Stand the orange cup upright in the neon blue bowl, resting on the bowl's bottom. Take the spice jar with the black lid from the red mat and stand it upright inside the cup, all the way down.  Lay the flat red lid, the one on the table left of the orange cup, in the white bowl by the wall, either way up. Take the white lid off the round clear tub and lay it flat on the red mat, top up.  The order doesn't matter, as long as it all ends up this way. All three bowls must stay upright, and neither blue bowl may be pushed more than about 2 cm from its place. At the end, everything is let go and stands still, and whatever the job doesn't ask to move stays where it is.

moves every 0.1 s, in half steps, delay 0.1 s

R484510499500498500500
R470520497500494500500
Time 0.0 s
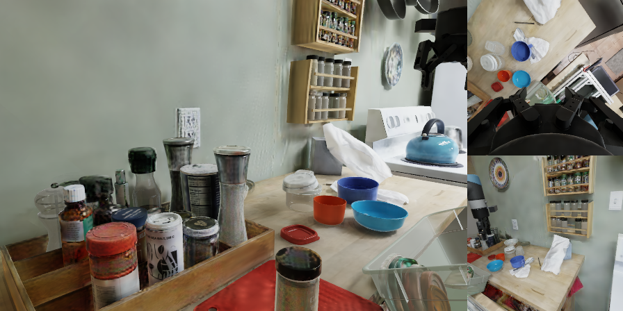C511 R617497416501600501600499497085

R435546497500484500500
R405568494500474500500
R371594492497460500500
R347612490497448500500
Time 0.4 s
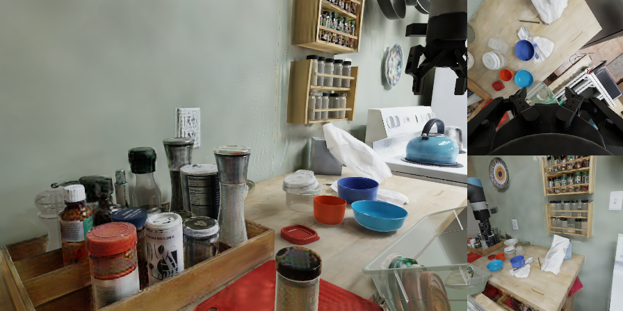C511 R609502416500600502600499505085

R330624488497438500500
R321632485497430500500
R317636483497426500500
R316640482497424500500
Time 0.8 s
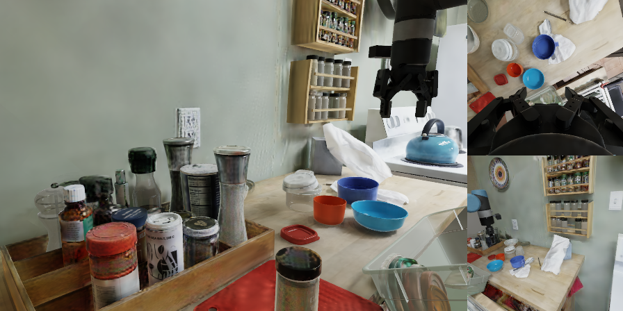C511 R588516415500600501595500530085

R323642481497428500500
R328642482498434501500
R351636485498446501500
R372632487500456500500
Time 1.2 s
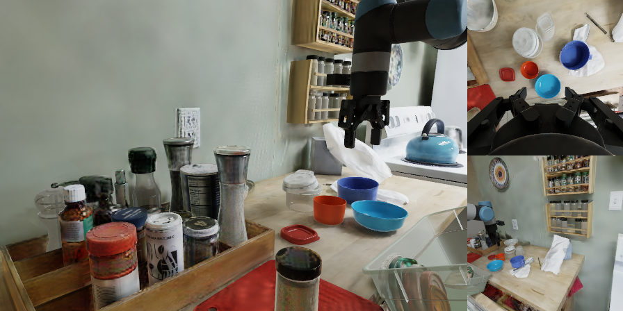C511 R567533414500600500582500557085

R403612491500472500500
R428592492500482500500
R455564494499490498500
R474540495
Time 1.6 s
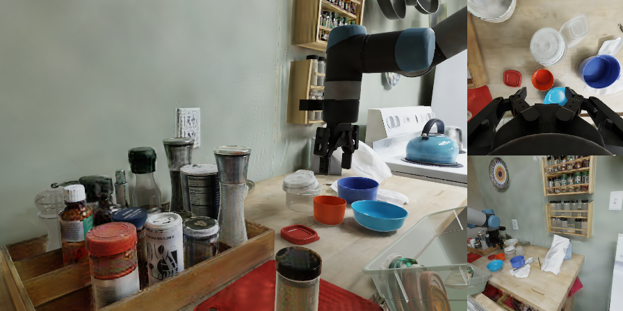C511 R556544413500600500576500565085

R488524497
R493514498
R497508500
R499504498
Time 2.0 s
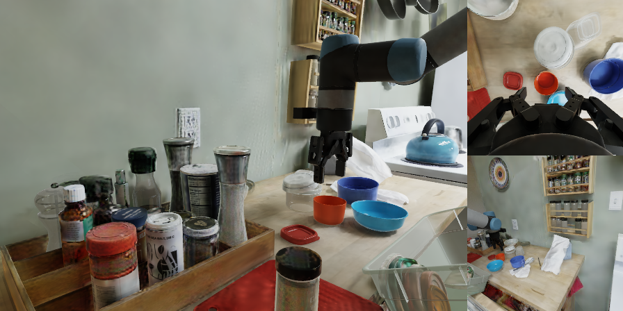C511 R554548413500600500575500566085

hold
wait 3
R503514500
R503528500
R504556502
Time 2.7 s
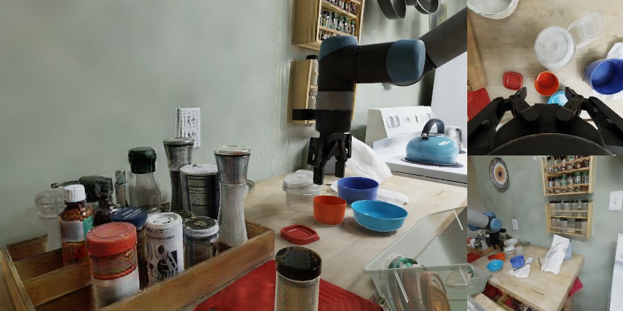C511 R554549412500600500574500567085

R506582501
R506586501
R506582501
R506568501
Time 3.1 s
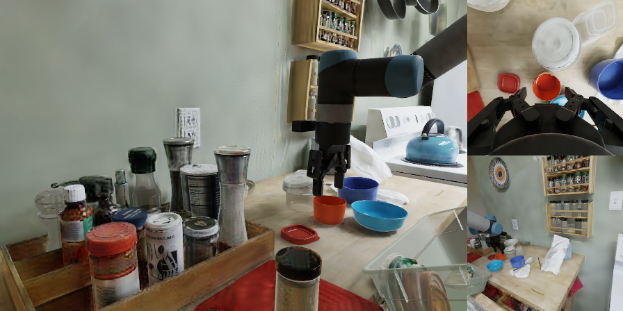C511 R554558413500600500574500567085

R504554502
R503538500500502500465
R503526500500502500465
R503516500500502500465
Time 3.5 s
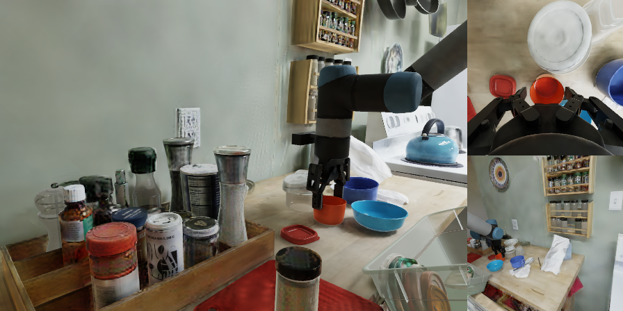C511 R554563413500600500574500567085

R503510500
R503506500500500500473
R504500499500500500480
R506484498500500500480
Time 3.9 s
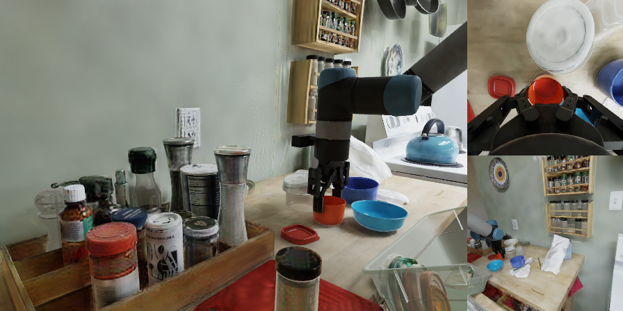C511 R554564413500600500575500567070

R506470498500500500480
R506442498
R506418498
R519410496
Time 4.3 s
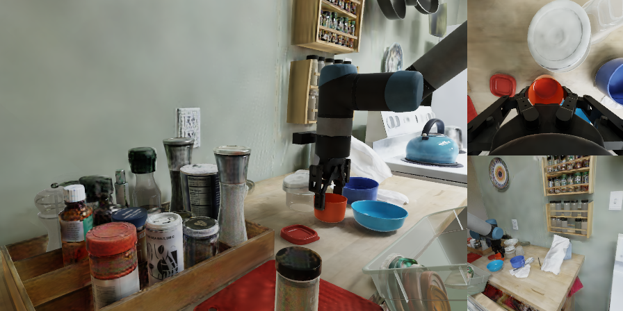C511 R555560412500600500574500567070

R532412493
R560428487
R586446480
R615466473
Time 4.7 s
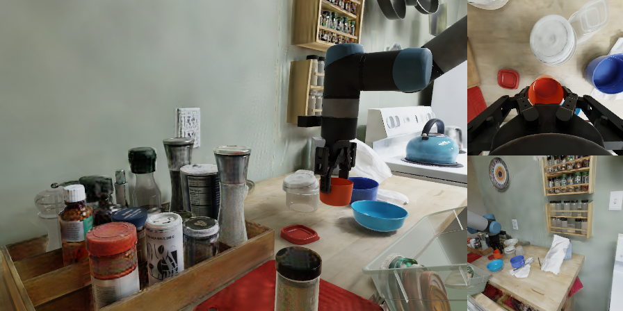C511 R559550411500600500574500567070

R636482467
R627492469
R612498473
R578500481
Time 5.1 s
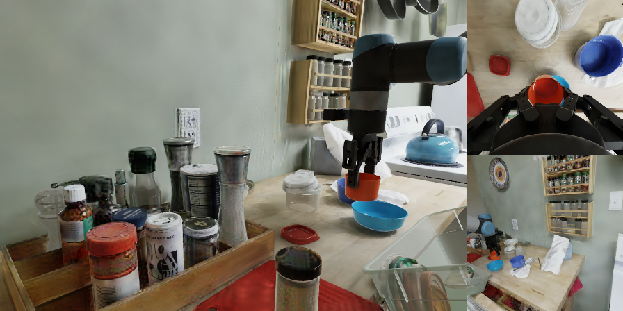C511 R574548408500600500574500567070

R549502488
R527500492
R515500496
R509500498
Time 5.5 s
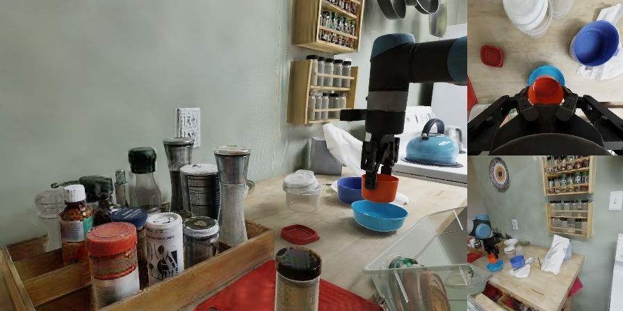C511 R579548406500600500574500567070

R506500498
R504500499
hold
hold
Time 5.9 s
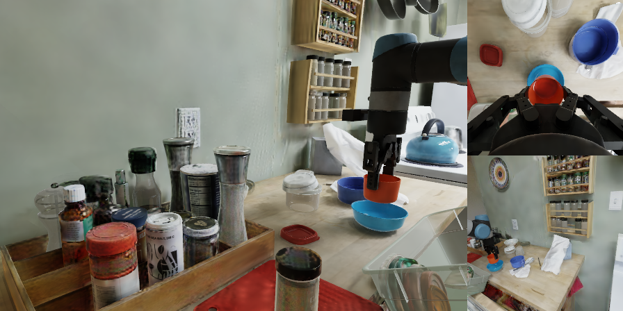C511 R580548406500600500574500567070

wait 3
R498522501
R498544501
R498570501
R500588500
R500584500
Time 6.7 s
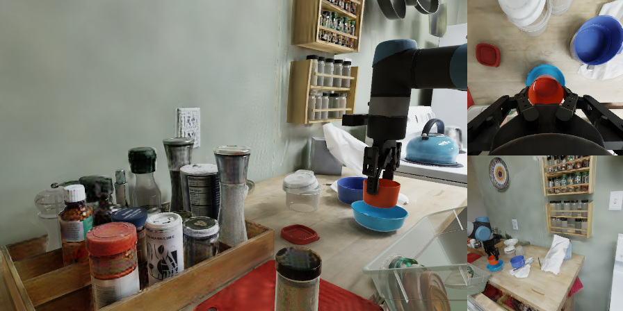C511 R580552406500600500575500567070

R500572500
R500552500500500500514
R500534500500500500511
R500520500500500500511
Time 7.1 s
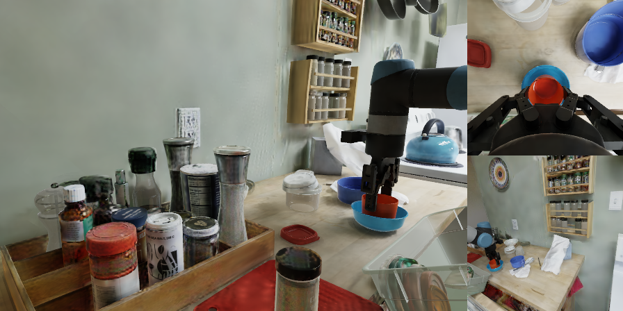C511 R580561406500600500575500567070

R500512500499500498511
R500508500499500498511
R500504500
hold
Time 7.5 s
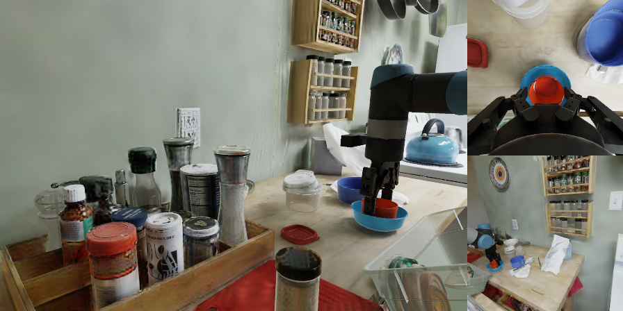C511 R580563406500600500575500567081

hold
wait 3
R499478498
R499458498
R495434494
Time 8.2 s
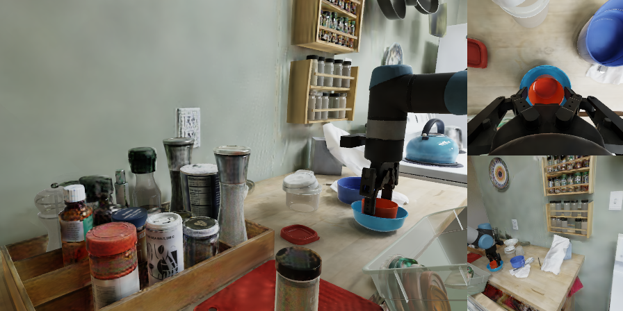C511 R580562406501600500575500567081

R492416489
R481412472
R471414455
R449426423501500502494
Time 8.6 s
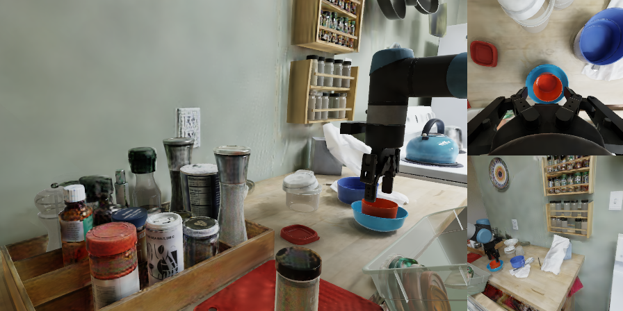C511 R579554405501600500575500567081

R432436394501500502494
R409446360501500502494
R392450334
R380454315
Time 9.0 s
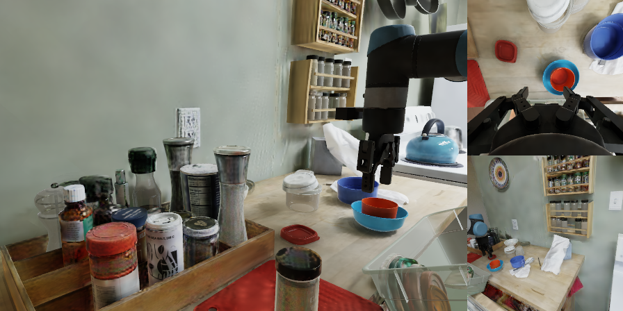C511 R570545391500600500575500567075

R374456304
R369458298
R365462296
R363466300
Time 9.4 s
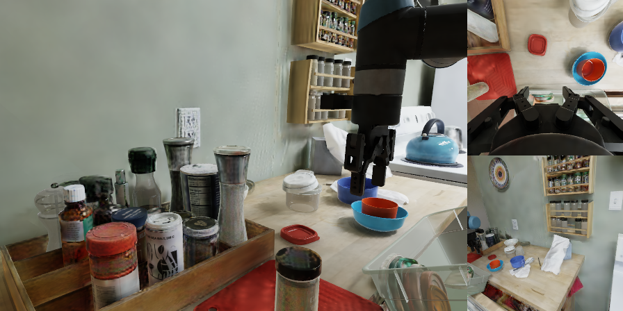C511 R556541371500600500575500567075

R360470305
R357476315
R353482323
R354490337
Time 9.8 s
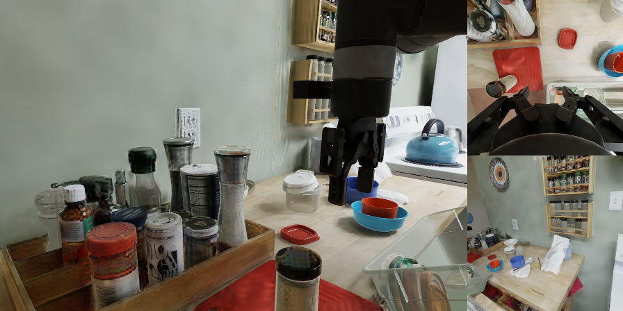C511 R539537348500600500575500567075

R355494349
R378498379
R402502404
R434502437
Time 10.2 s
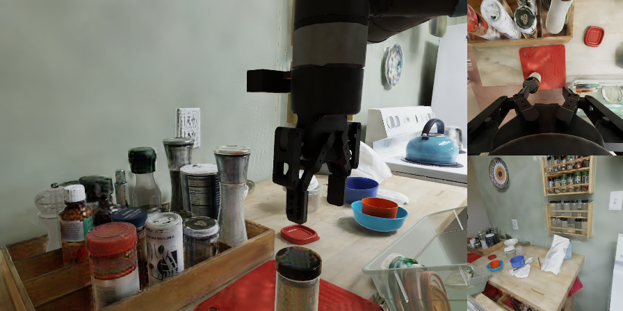C511 R522535330500600500575500567075

R460504460
R479502479
R492502489
R496502495
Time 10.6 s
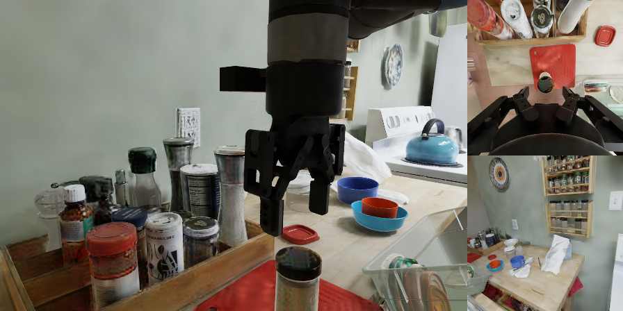C511 R516535324500600500575500567075

R499502496
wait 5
R504524502
R508546504
R508574504
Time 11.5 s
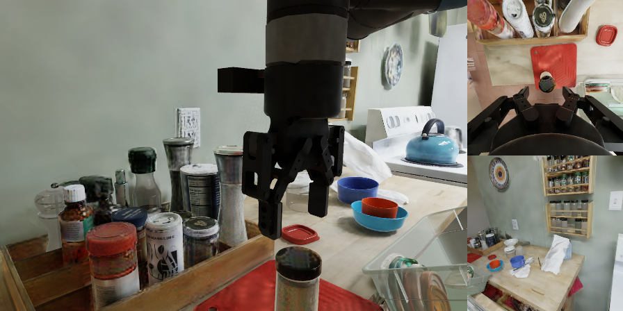C511 R516537324500600500575500567075

R508596504
R505590504
R504578502
R502554503500502500460
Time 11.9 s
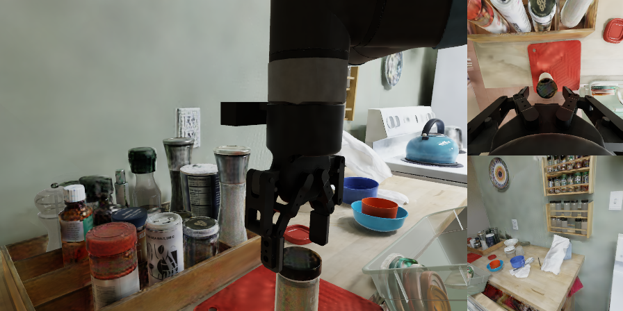C511 R516546324500600500575500567075

R502534503500502500460
R502520503500502500460
R502512503
R502506503500500500460
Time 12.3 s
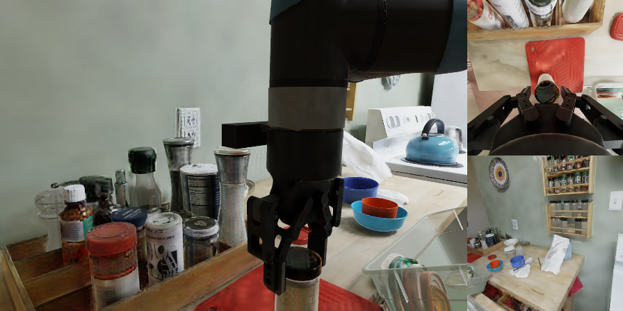C511 R517551324500600500575500566051

R500504503500500500474
R504484505500500500478
R505464506500500500479
R511436512500500500479
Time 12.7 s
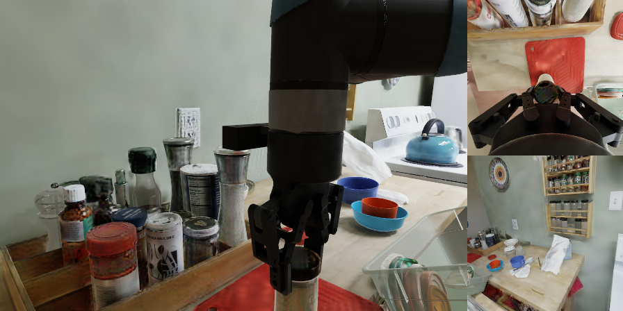C511 R517551324500600500575500566047

R515412516
R523404530
R531404541
R547416562
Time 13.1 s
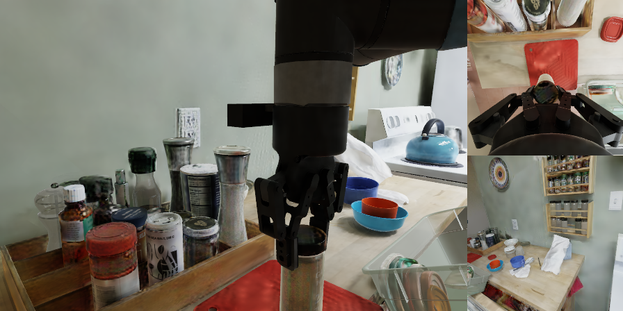C511 R519543326501600500575499566047

R559428578
R580448602
R596462623
R615476649
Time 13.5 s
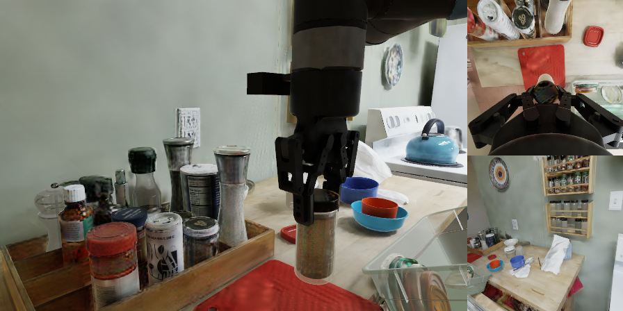C511 R525535334500600500575500566047

R630484668
R640488682
R648492689
R652492694
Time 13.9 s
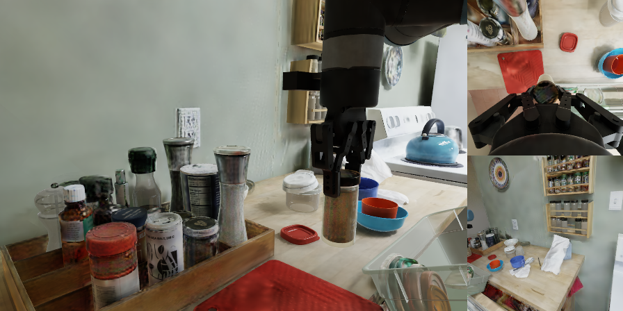C511 R542534357501600500575500566046

R653494695
R655494694
R656494696
R647494684
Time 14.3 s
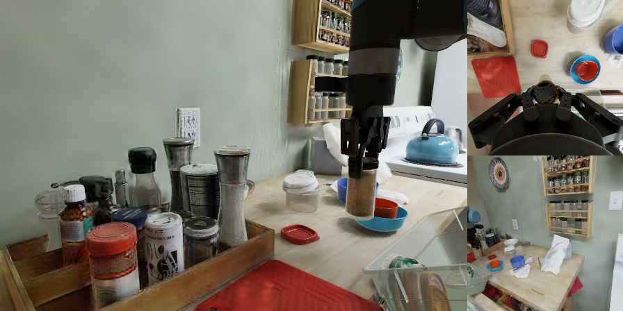C511 R558533378500600500575500566046

R640496675
R615496641
R592496611
R560496573
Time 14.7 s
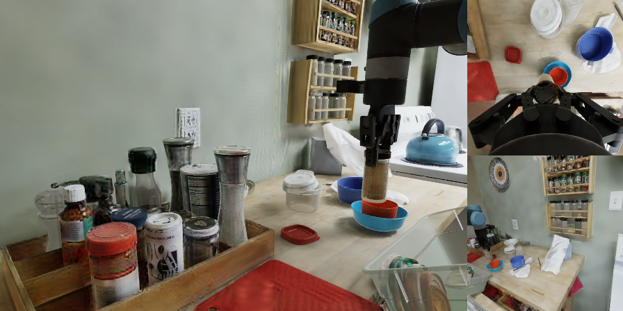C511 R576533401500600500575500566046

R537496542
R521496521
R510496510
R505494504
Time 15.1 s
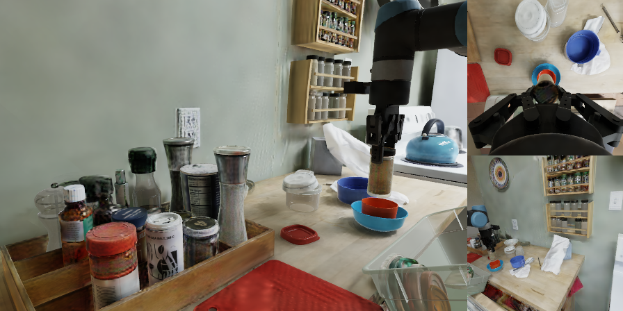C511 R580533406500600500575500566046

R504494502
R503494500
R502496499
hold
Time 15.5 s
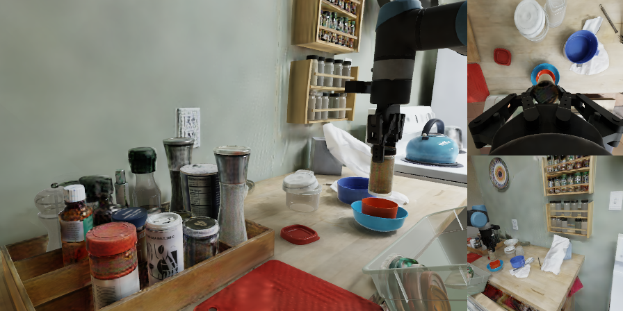C511 R580533406500600500575500566046

hold
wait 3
R500518500
R499534498
R497564500
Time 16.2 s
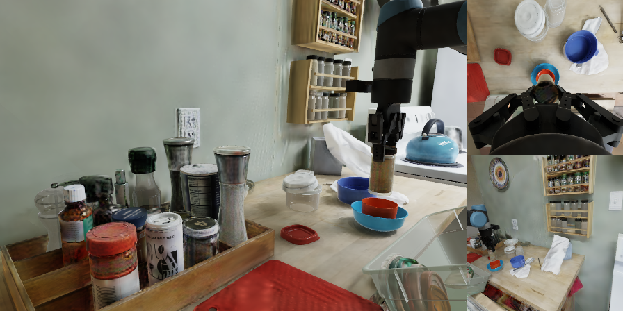C511 R580533406500600500575500566046

R497590500
R497594500
R498592501
R500574500
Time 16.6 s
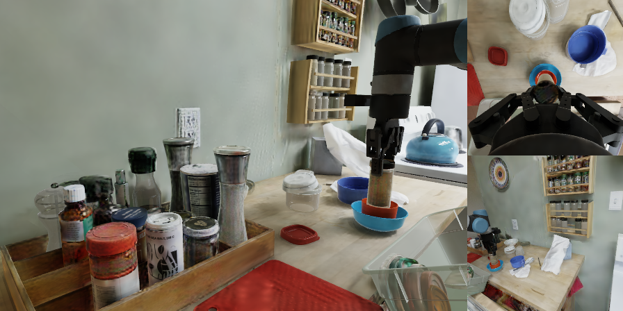C511 R580543406500600500575500566046

R500560500
R500540500
R500526500
R498514501
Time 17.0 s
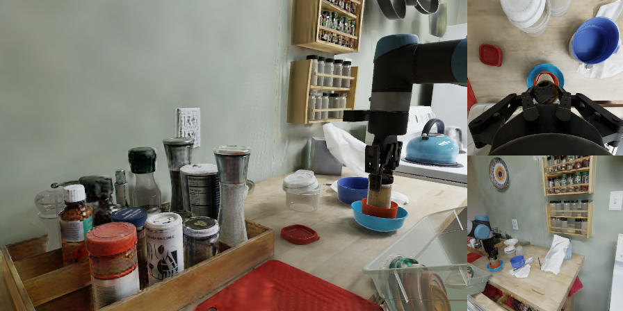C511 R580549406500600500575500566046

R498508501
R498504501
hold
hold
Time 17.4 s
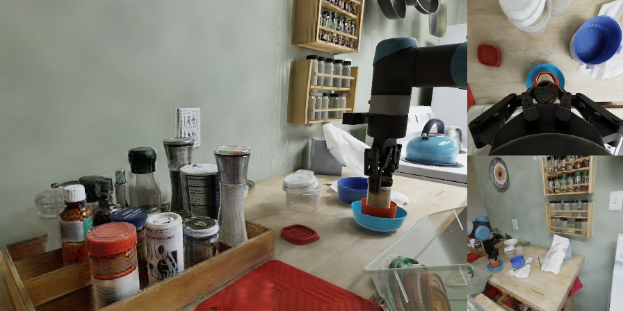C511 R580550406500600500575500566046

hold
hold
R502500499500500500529
R502500499500500500529
R502500499499500498529
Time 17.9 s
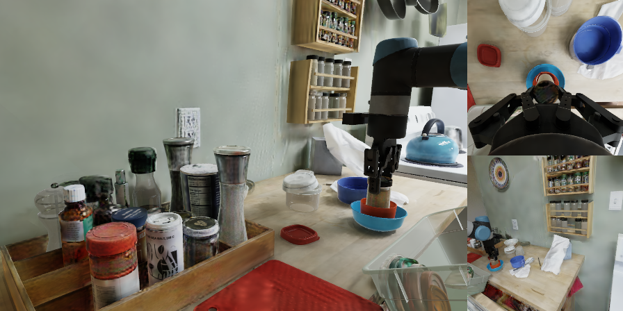C511 R580550406500600500575500566046

R502498499499500498529
R502478499499500498527
R502458499500500500512
R490438497
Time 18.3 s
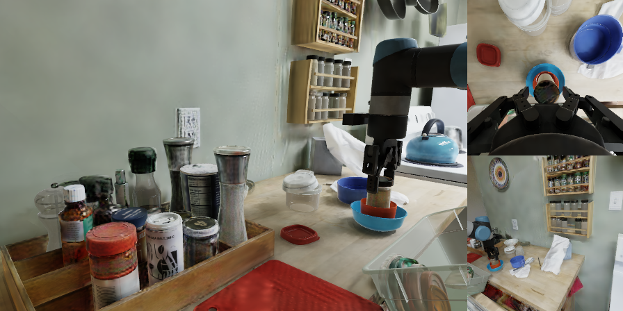C511 R580550406500600500575500566075

R482426496
R456432488500504500510
R431444482500506500510
R398464472500512500510
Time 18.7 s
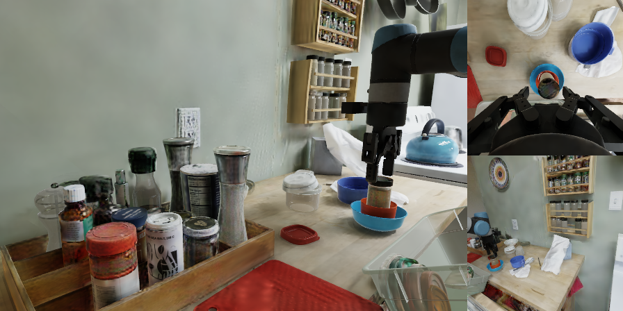C511 R578543405500600500575500566075

R371482462500516500510
R355506457500520500505
R348522455500522500500
R348544455500524500500
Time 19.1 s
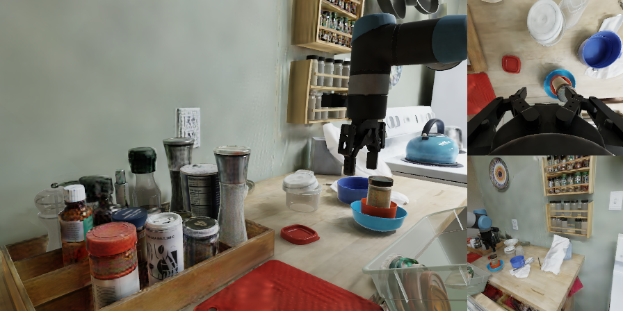C511 R564541401500600500579500561085

R352560457501524502500
R357578458501524502500
R363592461501522502500
R385586467500516500500
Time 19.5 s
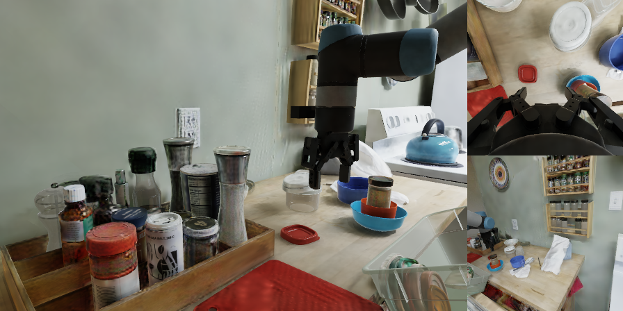C511 R545549395500600500585500552085

R407574473500512500500
R437550483500506500500
R460530490
R476514495
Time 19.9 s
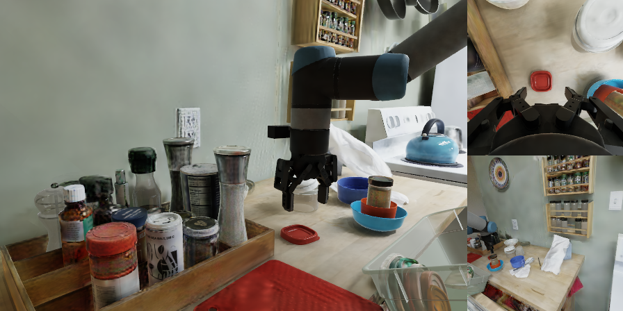C511 R535557393500600500588500548085

R486504498
R493500500
R496498501
hold
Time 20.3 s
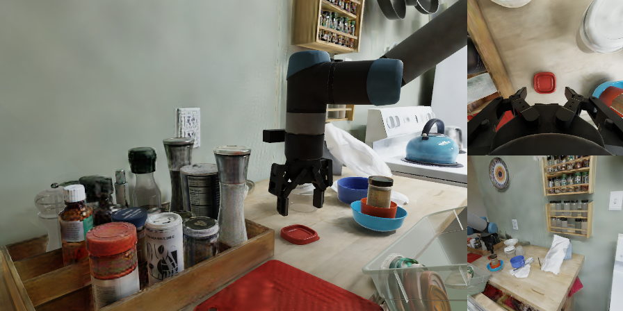C511 R533559392500600500588500548085

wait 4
R502518499
R500538497
R500558497500498500500
R500574497500496500500
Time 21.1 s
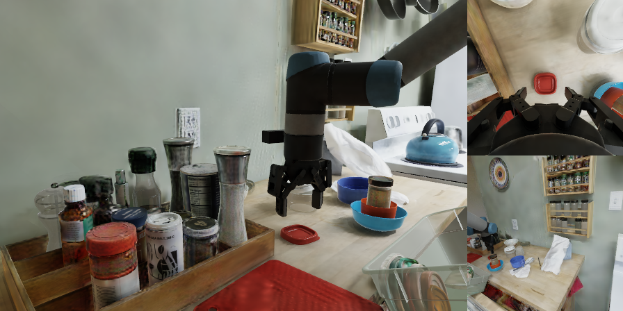C511 R533561392500600500588500548085

R500570497
R502562496
R502546496
R503530498
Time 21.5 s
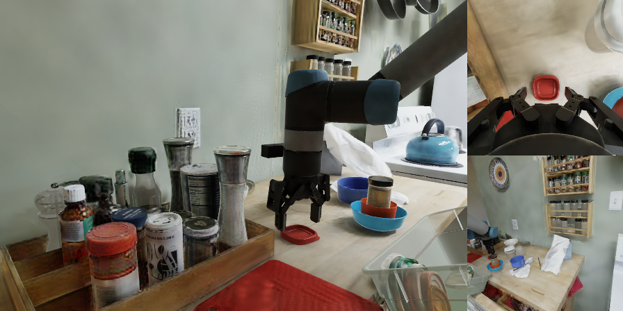C511 R533568392500600500587500549085

R503520498500500500460
R503514498500500500460
R503510498500500500460
R503508498
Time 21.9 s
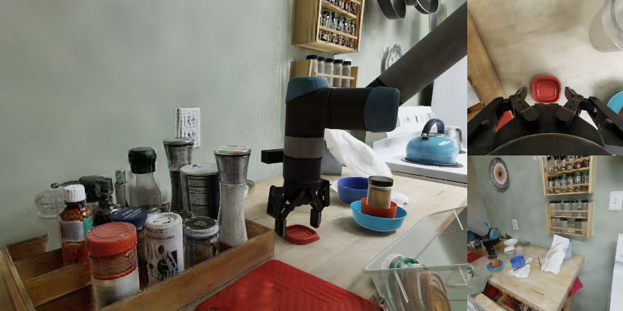C511 R533570392499600500587500549077

R503506498499500498469
R503502498499500498479
R498484501499500498479
R495464506499500498479
R486436515499508498490
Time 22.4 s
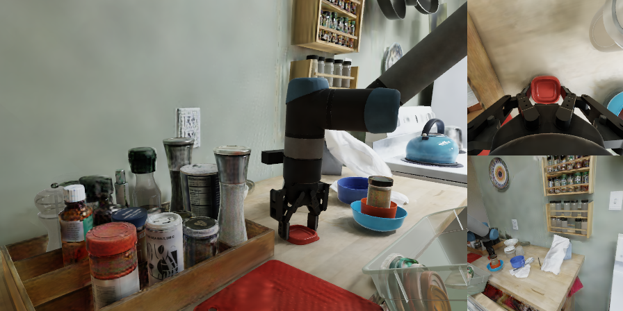C511 R533570392500600500587500549066

R478412524500514500490
R465402537500524500490
R456402548500532500490
R441414565501542502490
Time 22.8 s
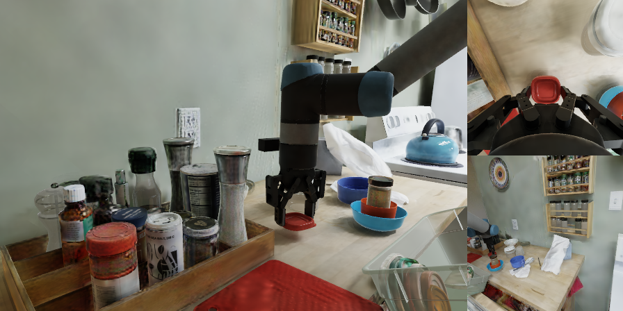C511 R530561395500600500590500544066

R431426578501548502490
R411446598501562502490
R397462613500572500490
R375476637500584500490
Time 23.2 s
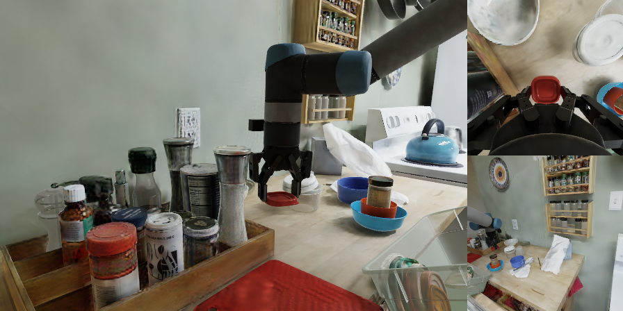C511 R522554403500600500596500527066

R357486656500594500490
R354492661500590500490
R355496660500584500490
R380498633500562500490
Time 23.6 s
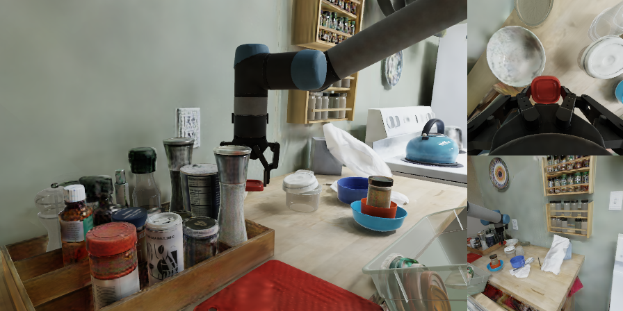C511 R504552422500600500599500486066

R405500607500542500490
R439500572500524500490
R464500545500514500490
R482498526500508500490
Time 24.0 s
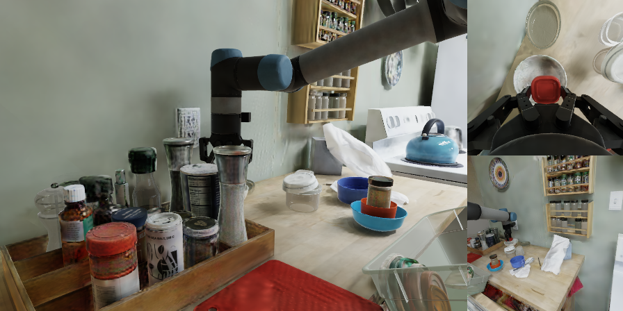C511 R493552433500600500596500471066

R492498513
R499498508
R499498506
R501498504
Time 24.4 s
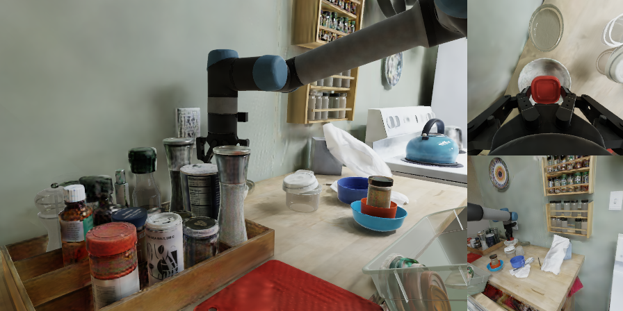C511 R492552435500600500595500468066

hold
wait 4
R498524497
R496548495
R496576495
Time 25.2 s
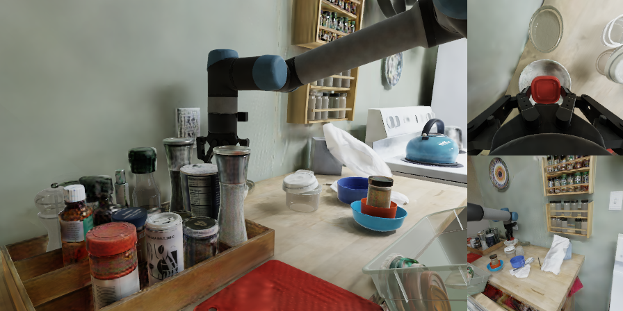C511 R492553436500600500595500468066

R496596495
R496590495
R496578495
R498554494500498500514
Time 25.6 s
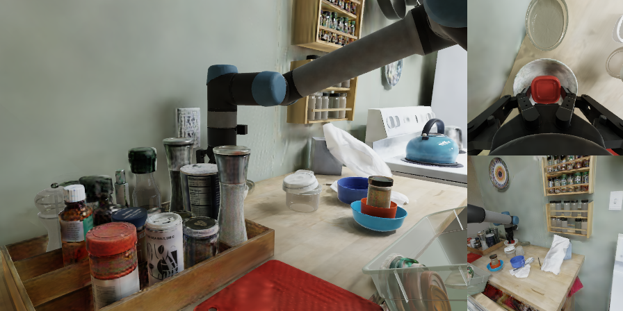C511 R491561436500600500595500468066

R498536494500498500510
R499522496500498500510
R499512496500498500510
R499508496499500498510
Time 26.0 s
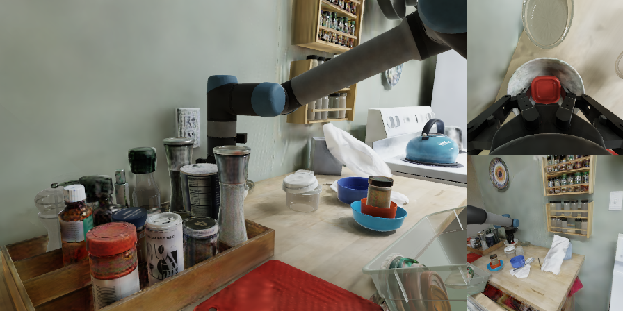C511 R491566436500600500595500468072

R499506496
R499504496
R499502496
hold
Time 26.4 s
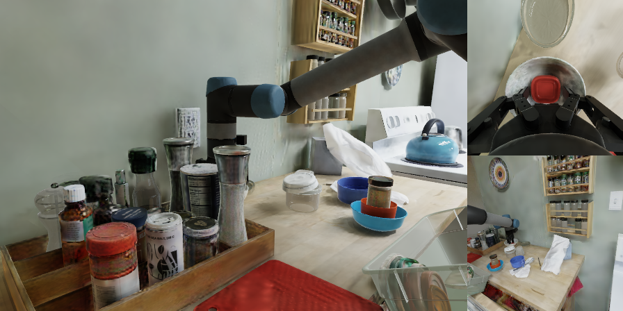C511 R491567435500600500595500468076

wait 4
R500480503
R501462502
R501432502501502502509
R503406500501504502509
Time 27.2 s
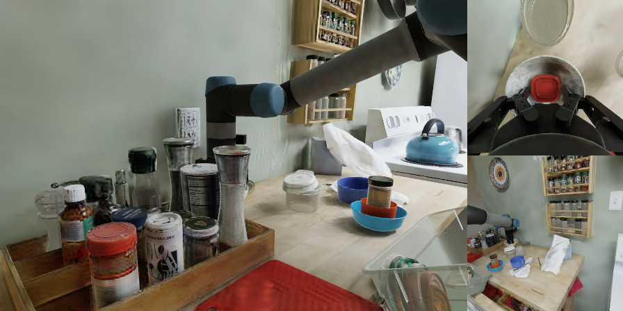C511 R491566435501600500595499468076

R514396499504514499509
R527394499506522498509
R548404497508534494505
R568416494510544493500
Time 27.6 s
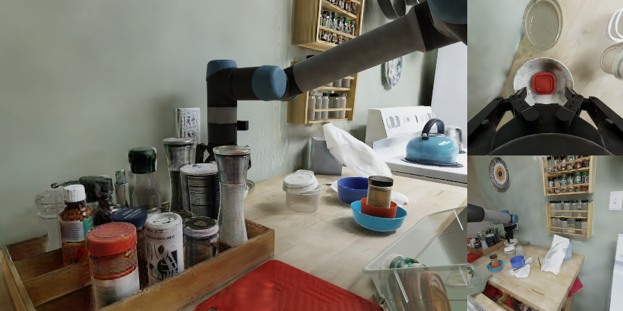C511 R493555435502600501593499462085

R600432490514562489500
R625446486518578487500
R651462484520592483500
R670474482521600481500
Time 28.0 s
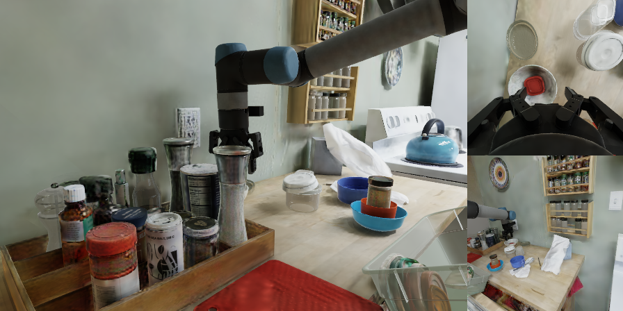C511 R503548433506600504582497443085

R676488480520596483500
R676498480521588484500
R648504483514566489500
R620506487511544492500
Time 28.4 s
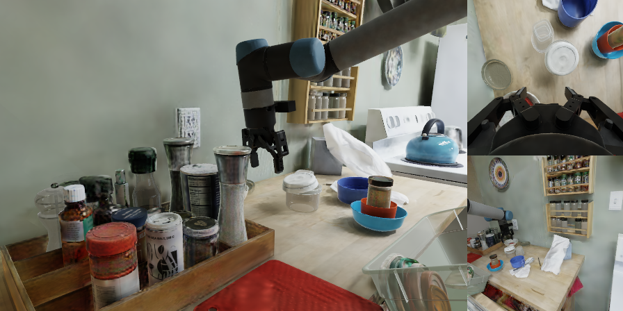C511 R523547431517598508553498415085

R582504493508526497500
R550500497504514499500
R527498499503506500500
R514496502
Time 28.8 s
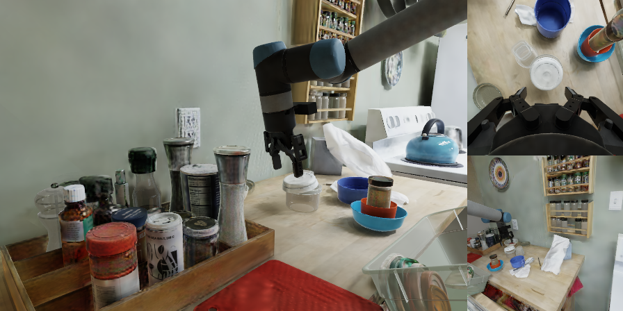C511 R534548429520598508540499408085

R510494503
R505494504
R505494504
R502496503
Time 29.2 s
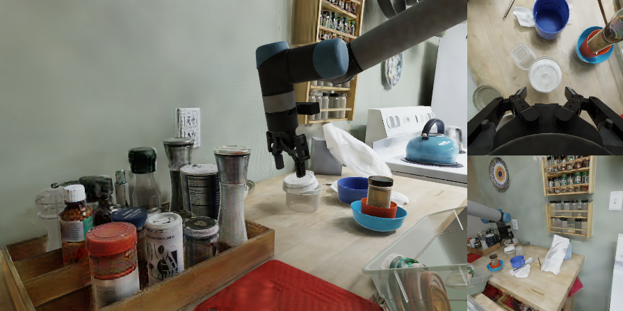C511 R535548429520598509540500408085

hold
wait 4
R502516499500496497500
R504532499501490494500
R507542500502490493500
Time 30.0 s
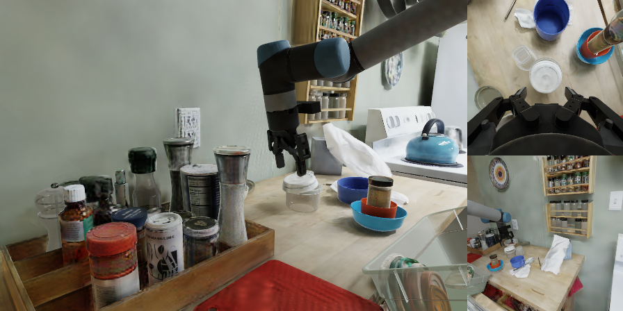C511 R536547430520597509540500409085

R508548501502490493500
R508548501501492494500
R508546501
R506536498
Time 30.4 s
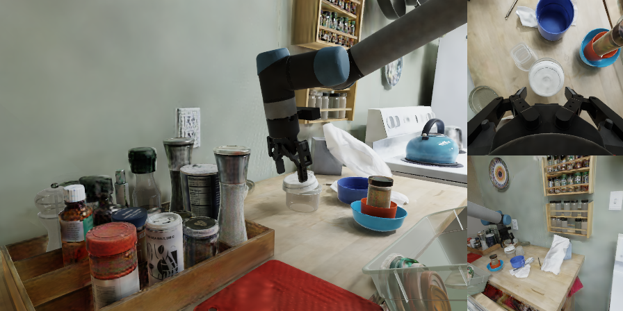C511 R536552430522597511544500410085

R504528499
R503520498
R502514499
R502512499
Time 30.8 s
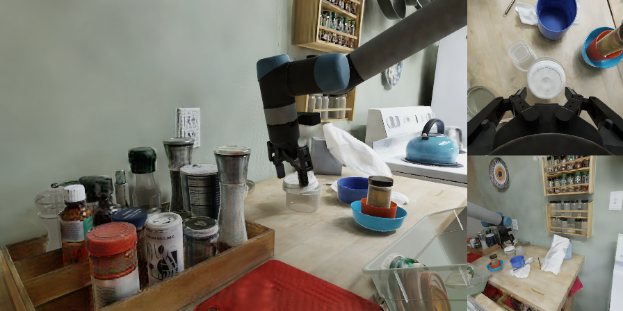C511 R537554430522597511545500411085

R502510499
R502508499
R502506499
hold
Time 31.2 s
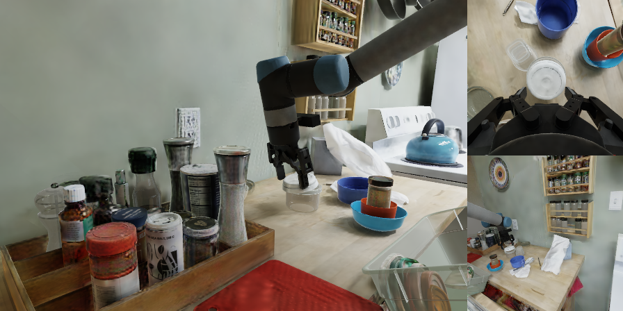C511 R537555430523597511545500411085

hold
hold
hold
hold
R500498500501500502465
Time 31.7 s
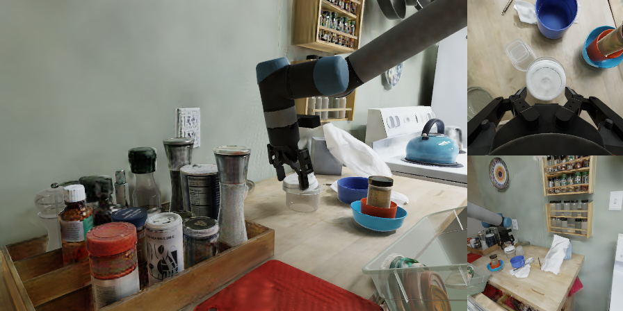C511 R537556430523597511545499411085

R500496500501500502465
R500496500501500502465
R500496500
R497482500500500500473
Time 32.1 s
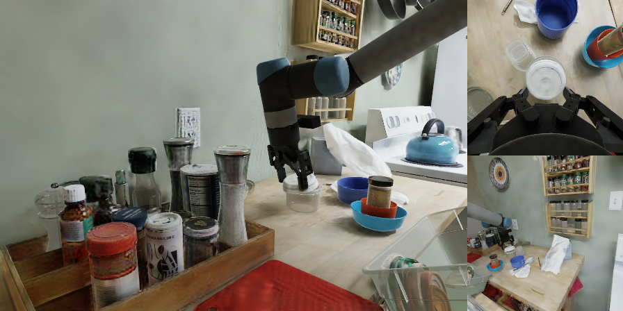C511 R537556430522597511545500411075

R499472498500500500475
R498450491500500500475
R496432485500500500475
R494432459500500503490
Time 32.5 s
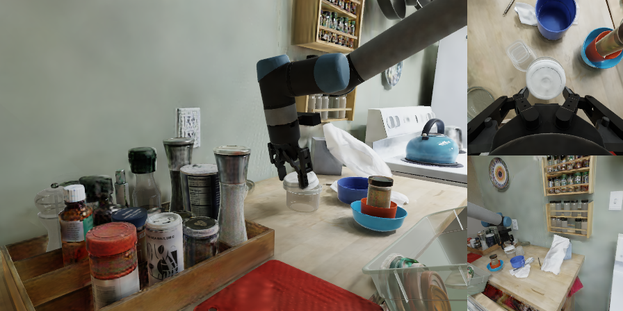C511 R537553430523597511545500411075

R494438436
R493456395498500507490
R493472362496500508490
R493488322494500512490
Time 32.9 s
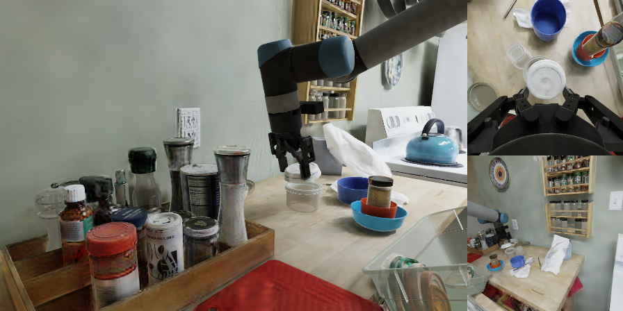C511 R537547421521597511545500411075

R493498292494500515490
R488506278493500518490
R483510272492500519490
R475514281492500519490
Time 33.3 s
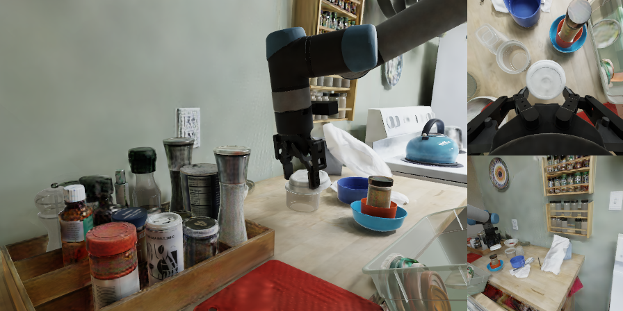C511 R535547397516598508545500411075

R466518290492500519490
R455522301490500517490
R445526308490500517490
R433530315492500516490
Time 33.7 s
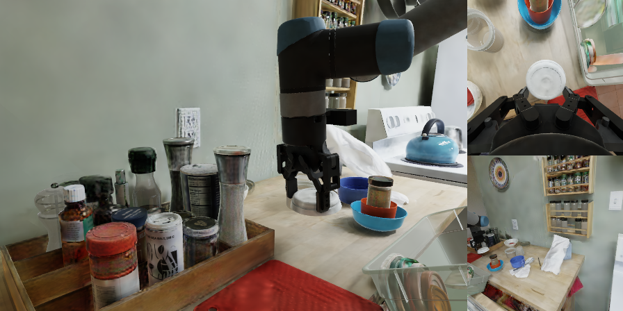C511 R531550372508600505545500411075

R425536318492500516490
R416540323492500513490
R410542328494500512490
R420536355496500508490
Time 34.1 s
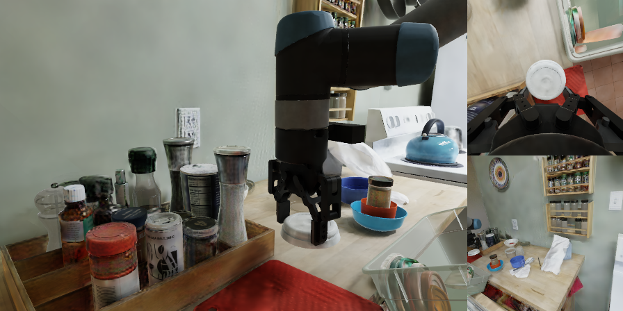C511 R523554354503600502545500411075

R432530381496500505490
R454520419
R470512450
R483506470
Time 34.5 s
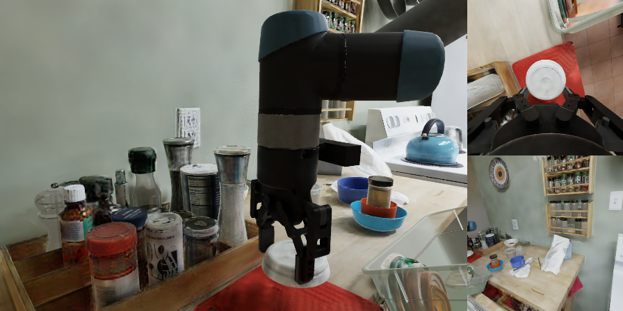C511 R515558338500600500545500411075

R491502484
R494500492
R495500494
R496500495
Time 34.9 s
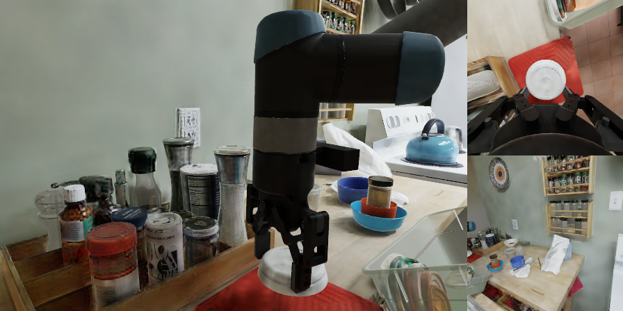C511 R514558337500600500545500411075

hold
hold
hold
hold
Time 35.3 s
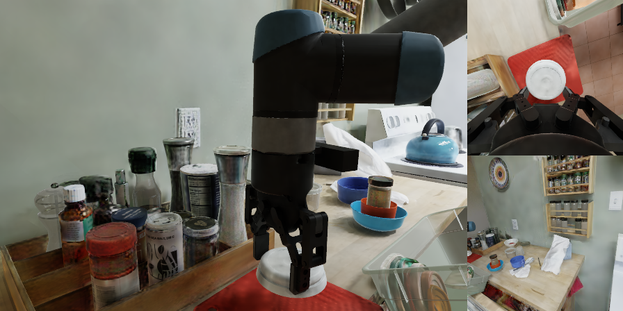C511 R513558336500600500545500411075

hold
R501518502
R501536502
R501552502
R501564502
R501560502
R502554503
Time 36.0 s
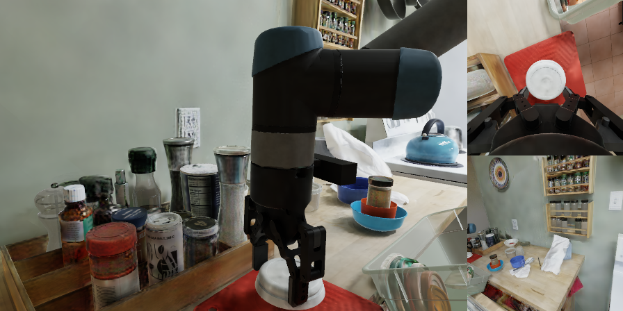C511 R513564336500600500545500411075

R504540502500500500514
R504526502500500500510
R504516502500500500510
R504510502500500500510
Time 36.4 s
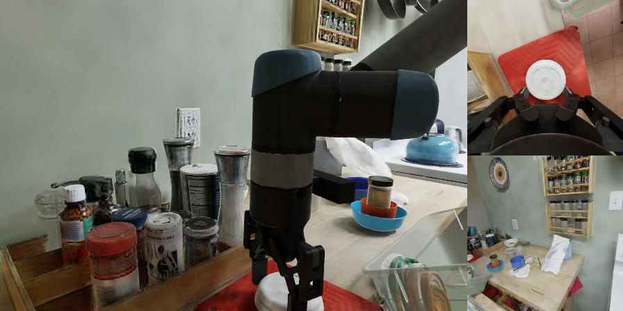C511 R513568336499600500545500411075

R504506502500500500510
R501504502
R501502502
hold
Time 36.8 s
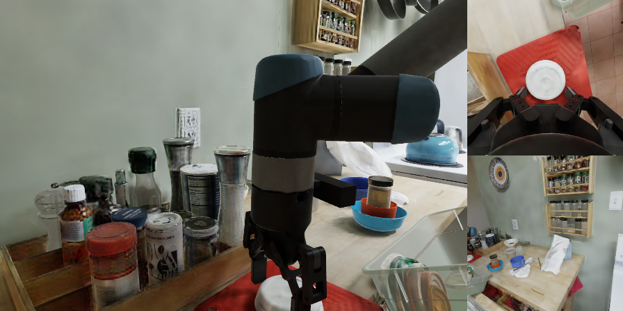C511 R513569336499600500545500411085

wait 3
R500482500
R500466500
R504426502
R509390506
R524360512
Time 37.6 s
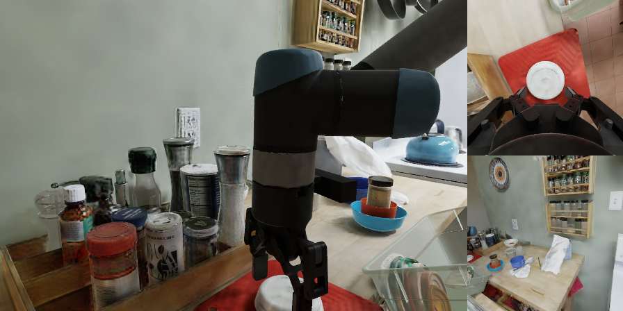C511 R514565336500600500545500411085

R539342518
R542358519
R540378517
R530414513
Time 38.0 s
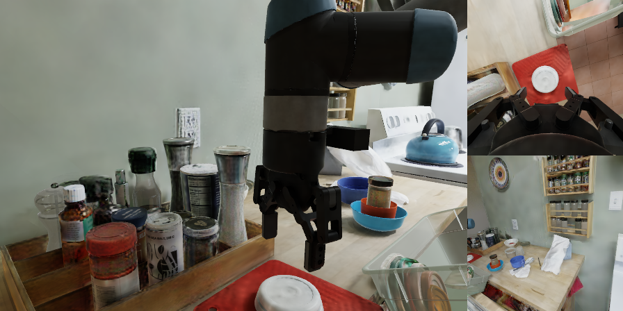C511 R518548338500600500545500411085

R518444507
R511466504
R504480502
R501486502
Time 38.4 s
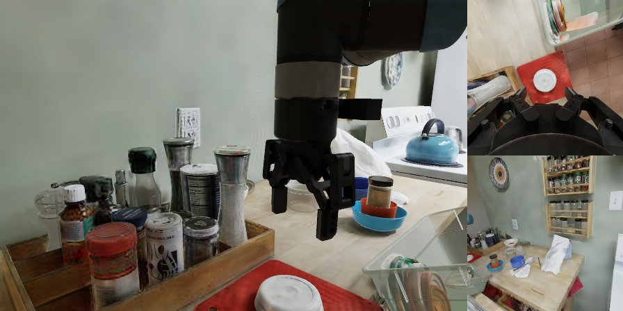C511 R521543339500600500545500411085

R500490500
R500492500
R500494500
R500496500
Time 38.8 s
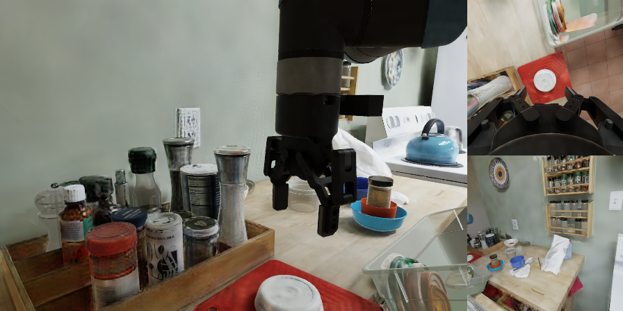C511 R521542339500600500545500411085

hold
hold
hold
hold
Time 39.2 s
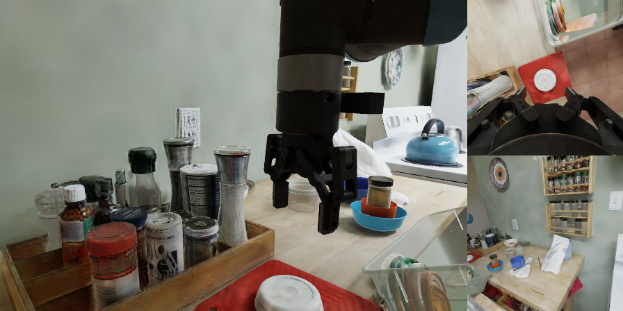C511 R521541339499600500545500411085

hold
hold
hold
hold
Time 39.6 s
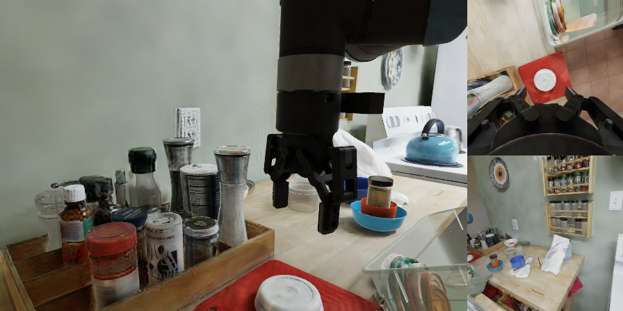C511 R521541339499600500545500411085

hold
hold
hold
hold
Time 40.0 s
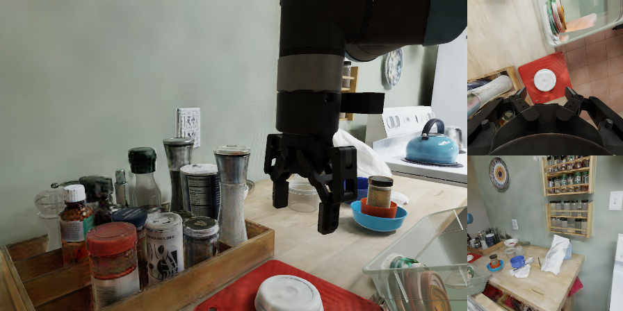C511 R521541339499600500545500411085

hold
hold
hold
hold
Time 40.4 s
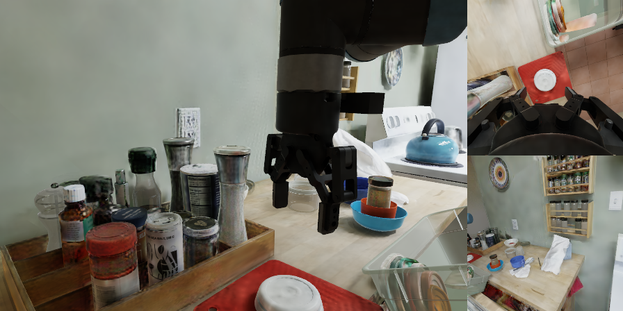C511 R521541339499600500545500411085

done
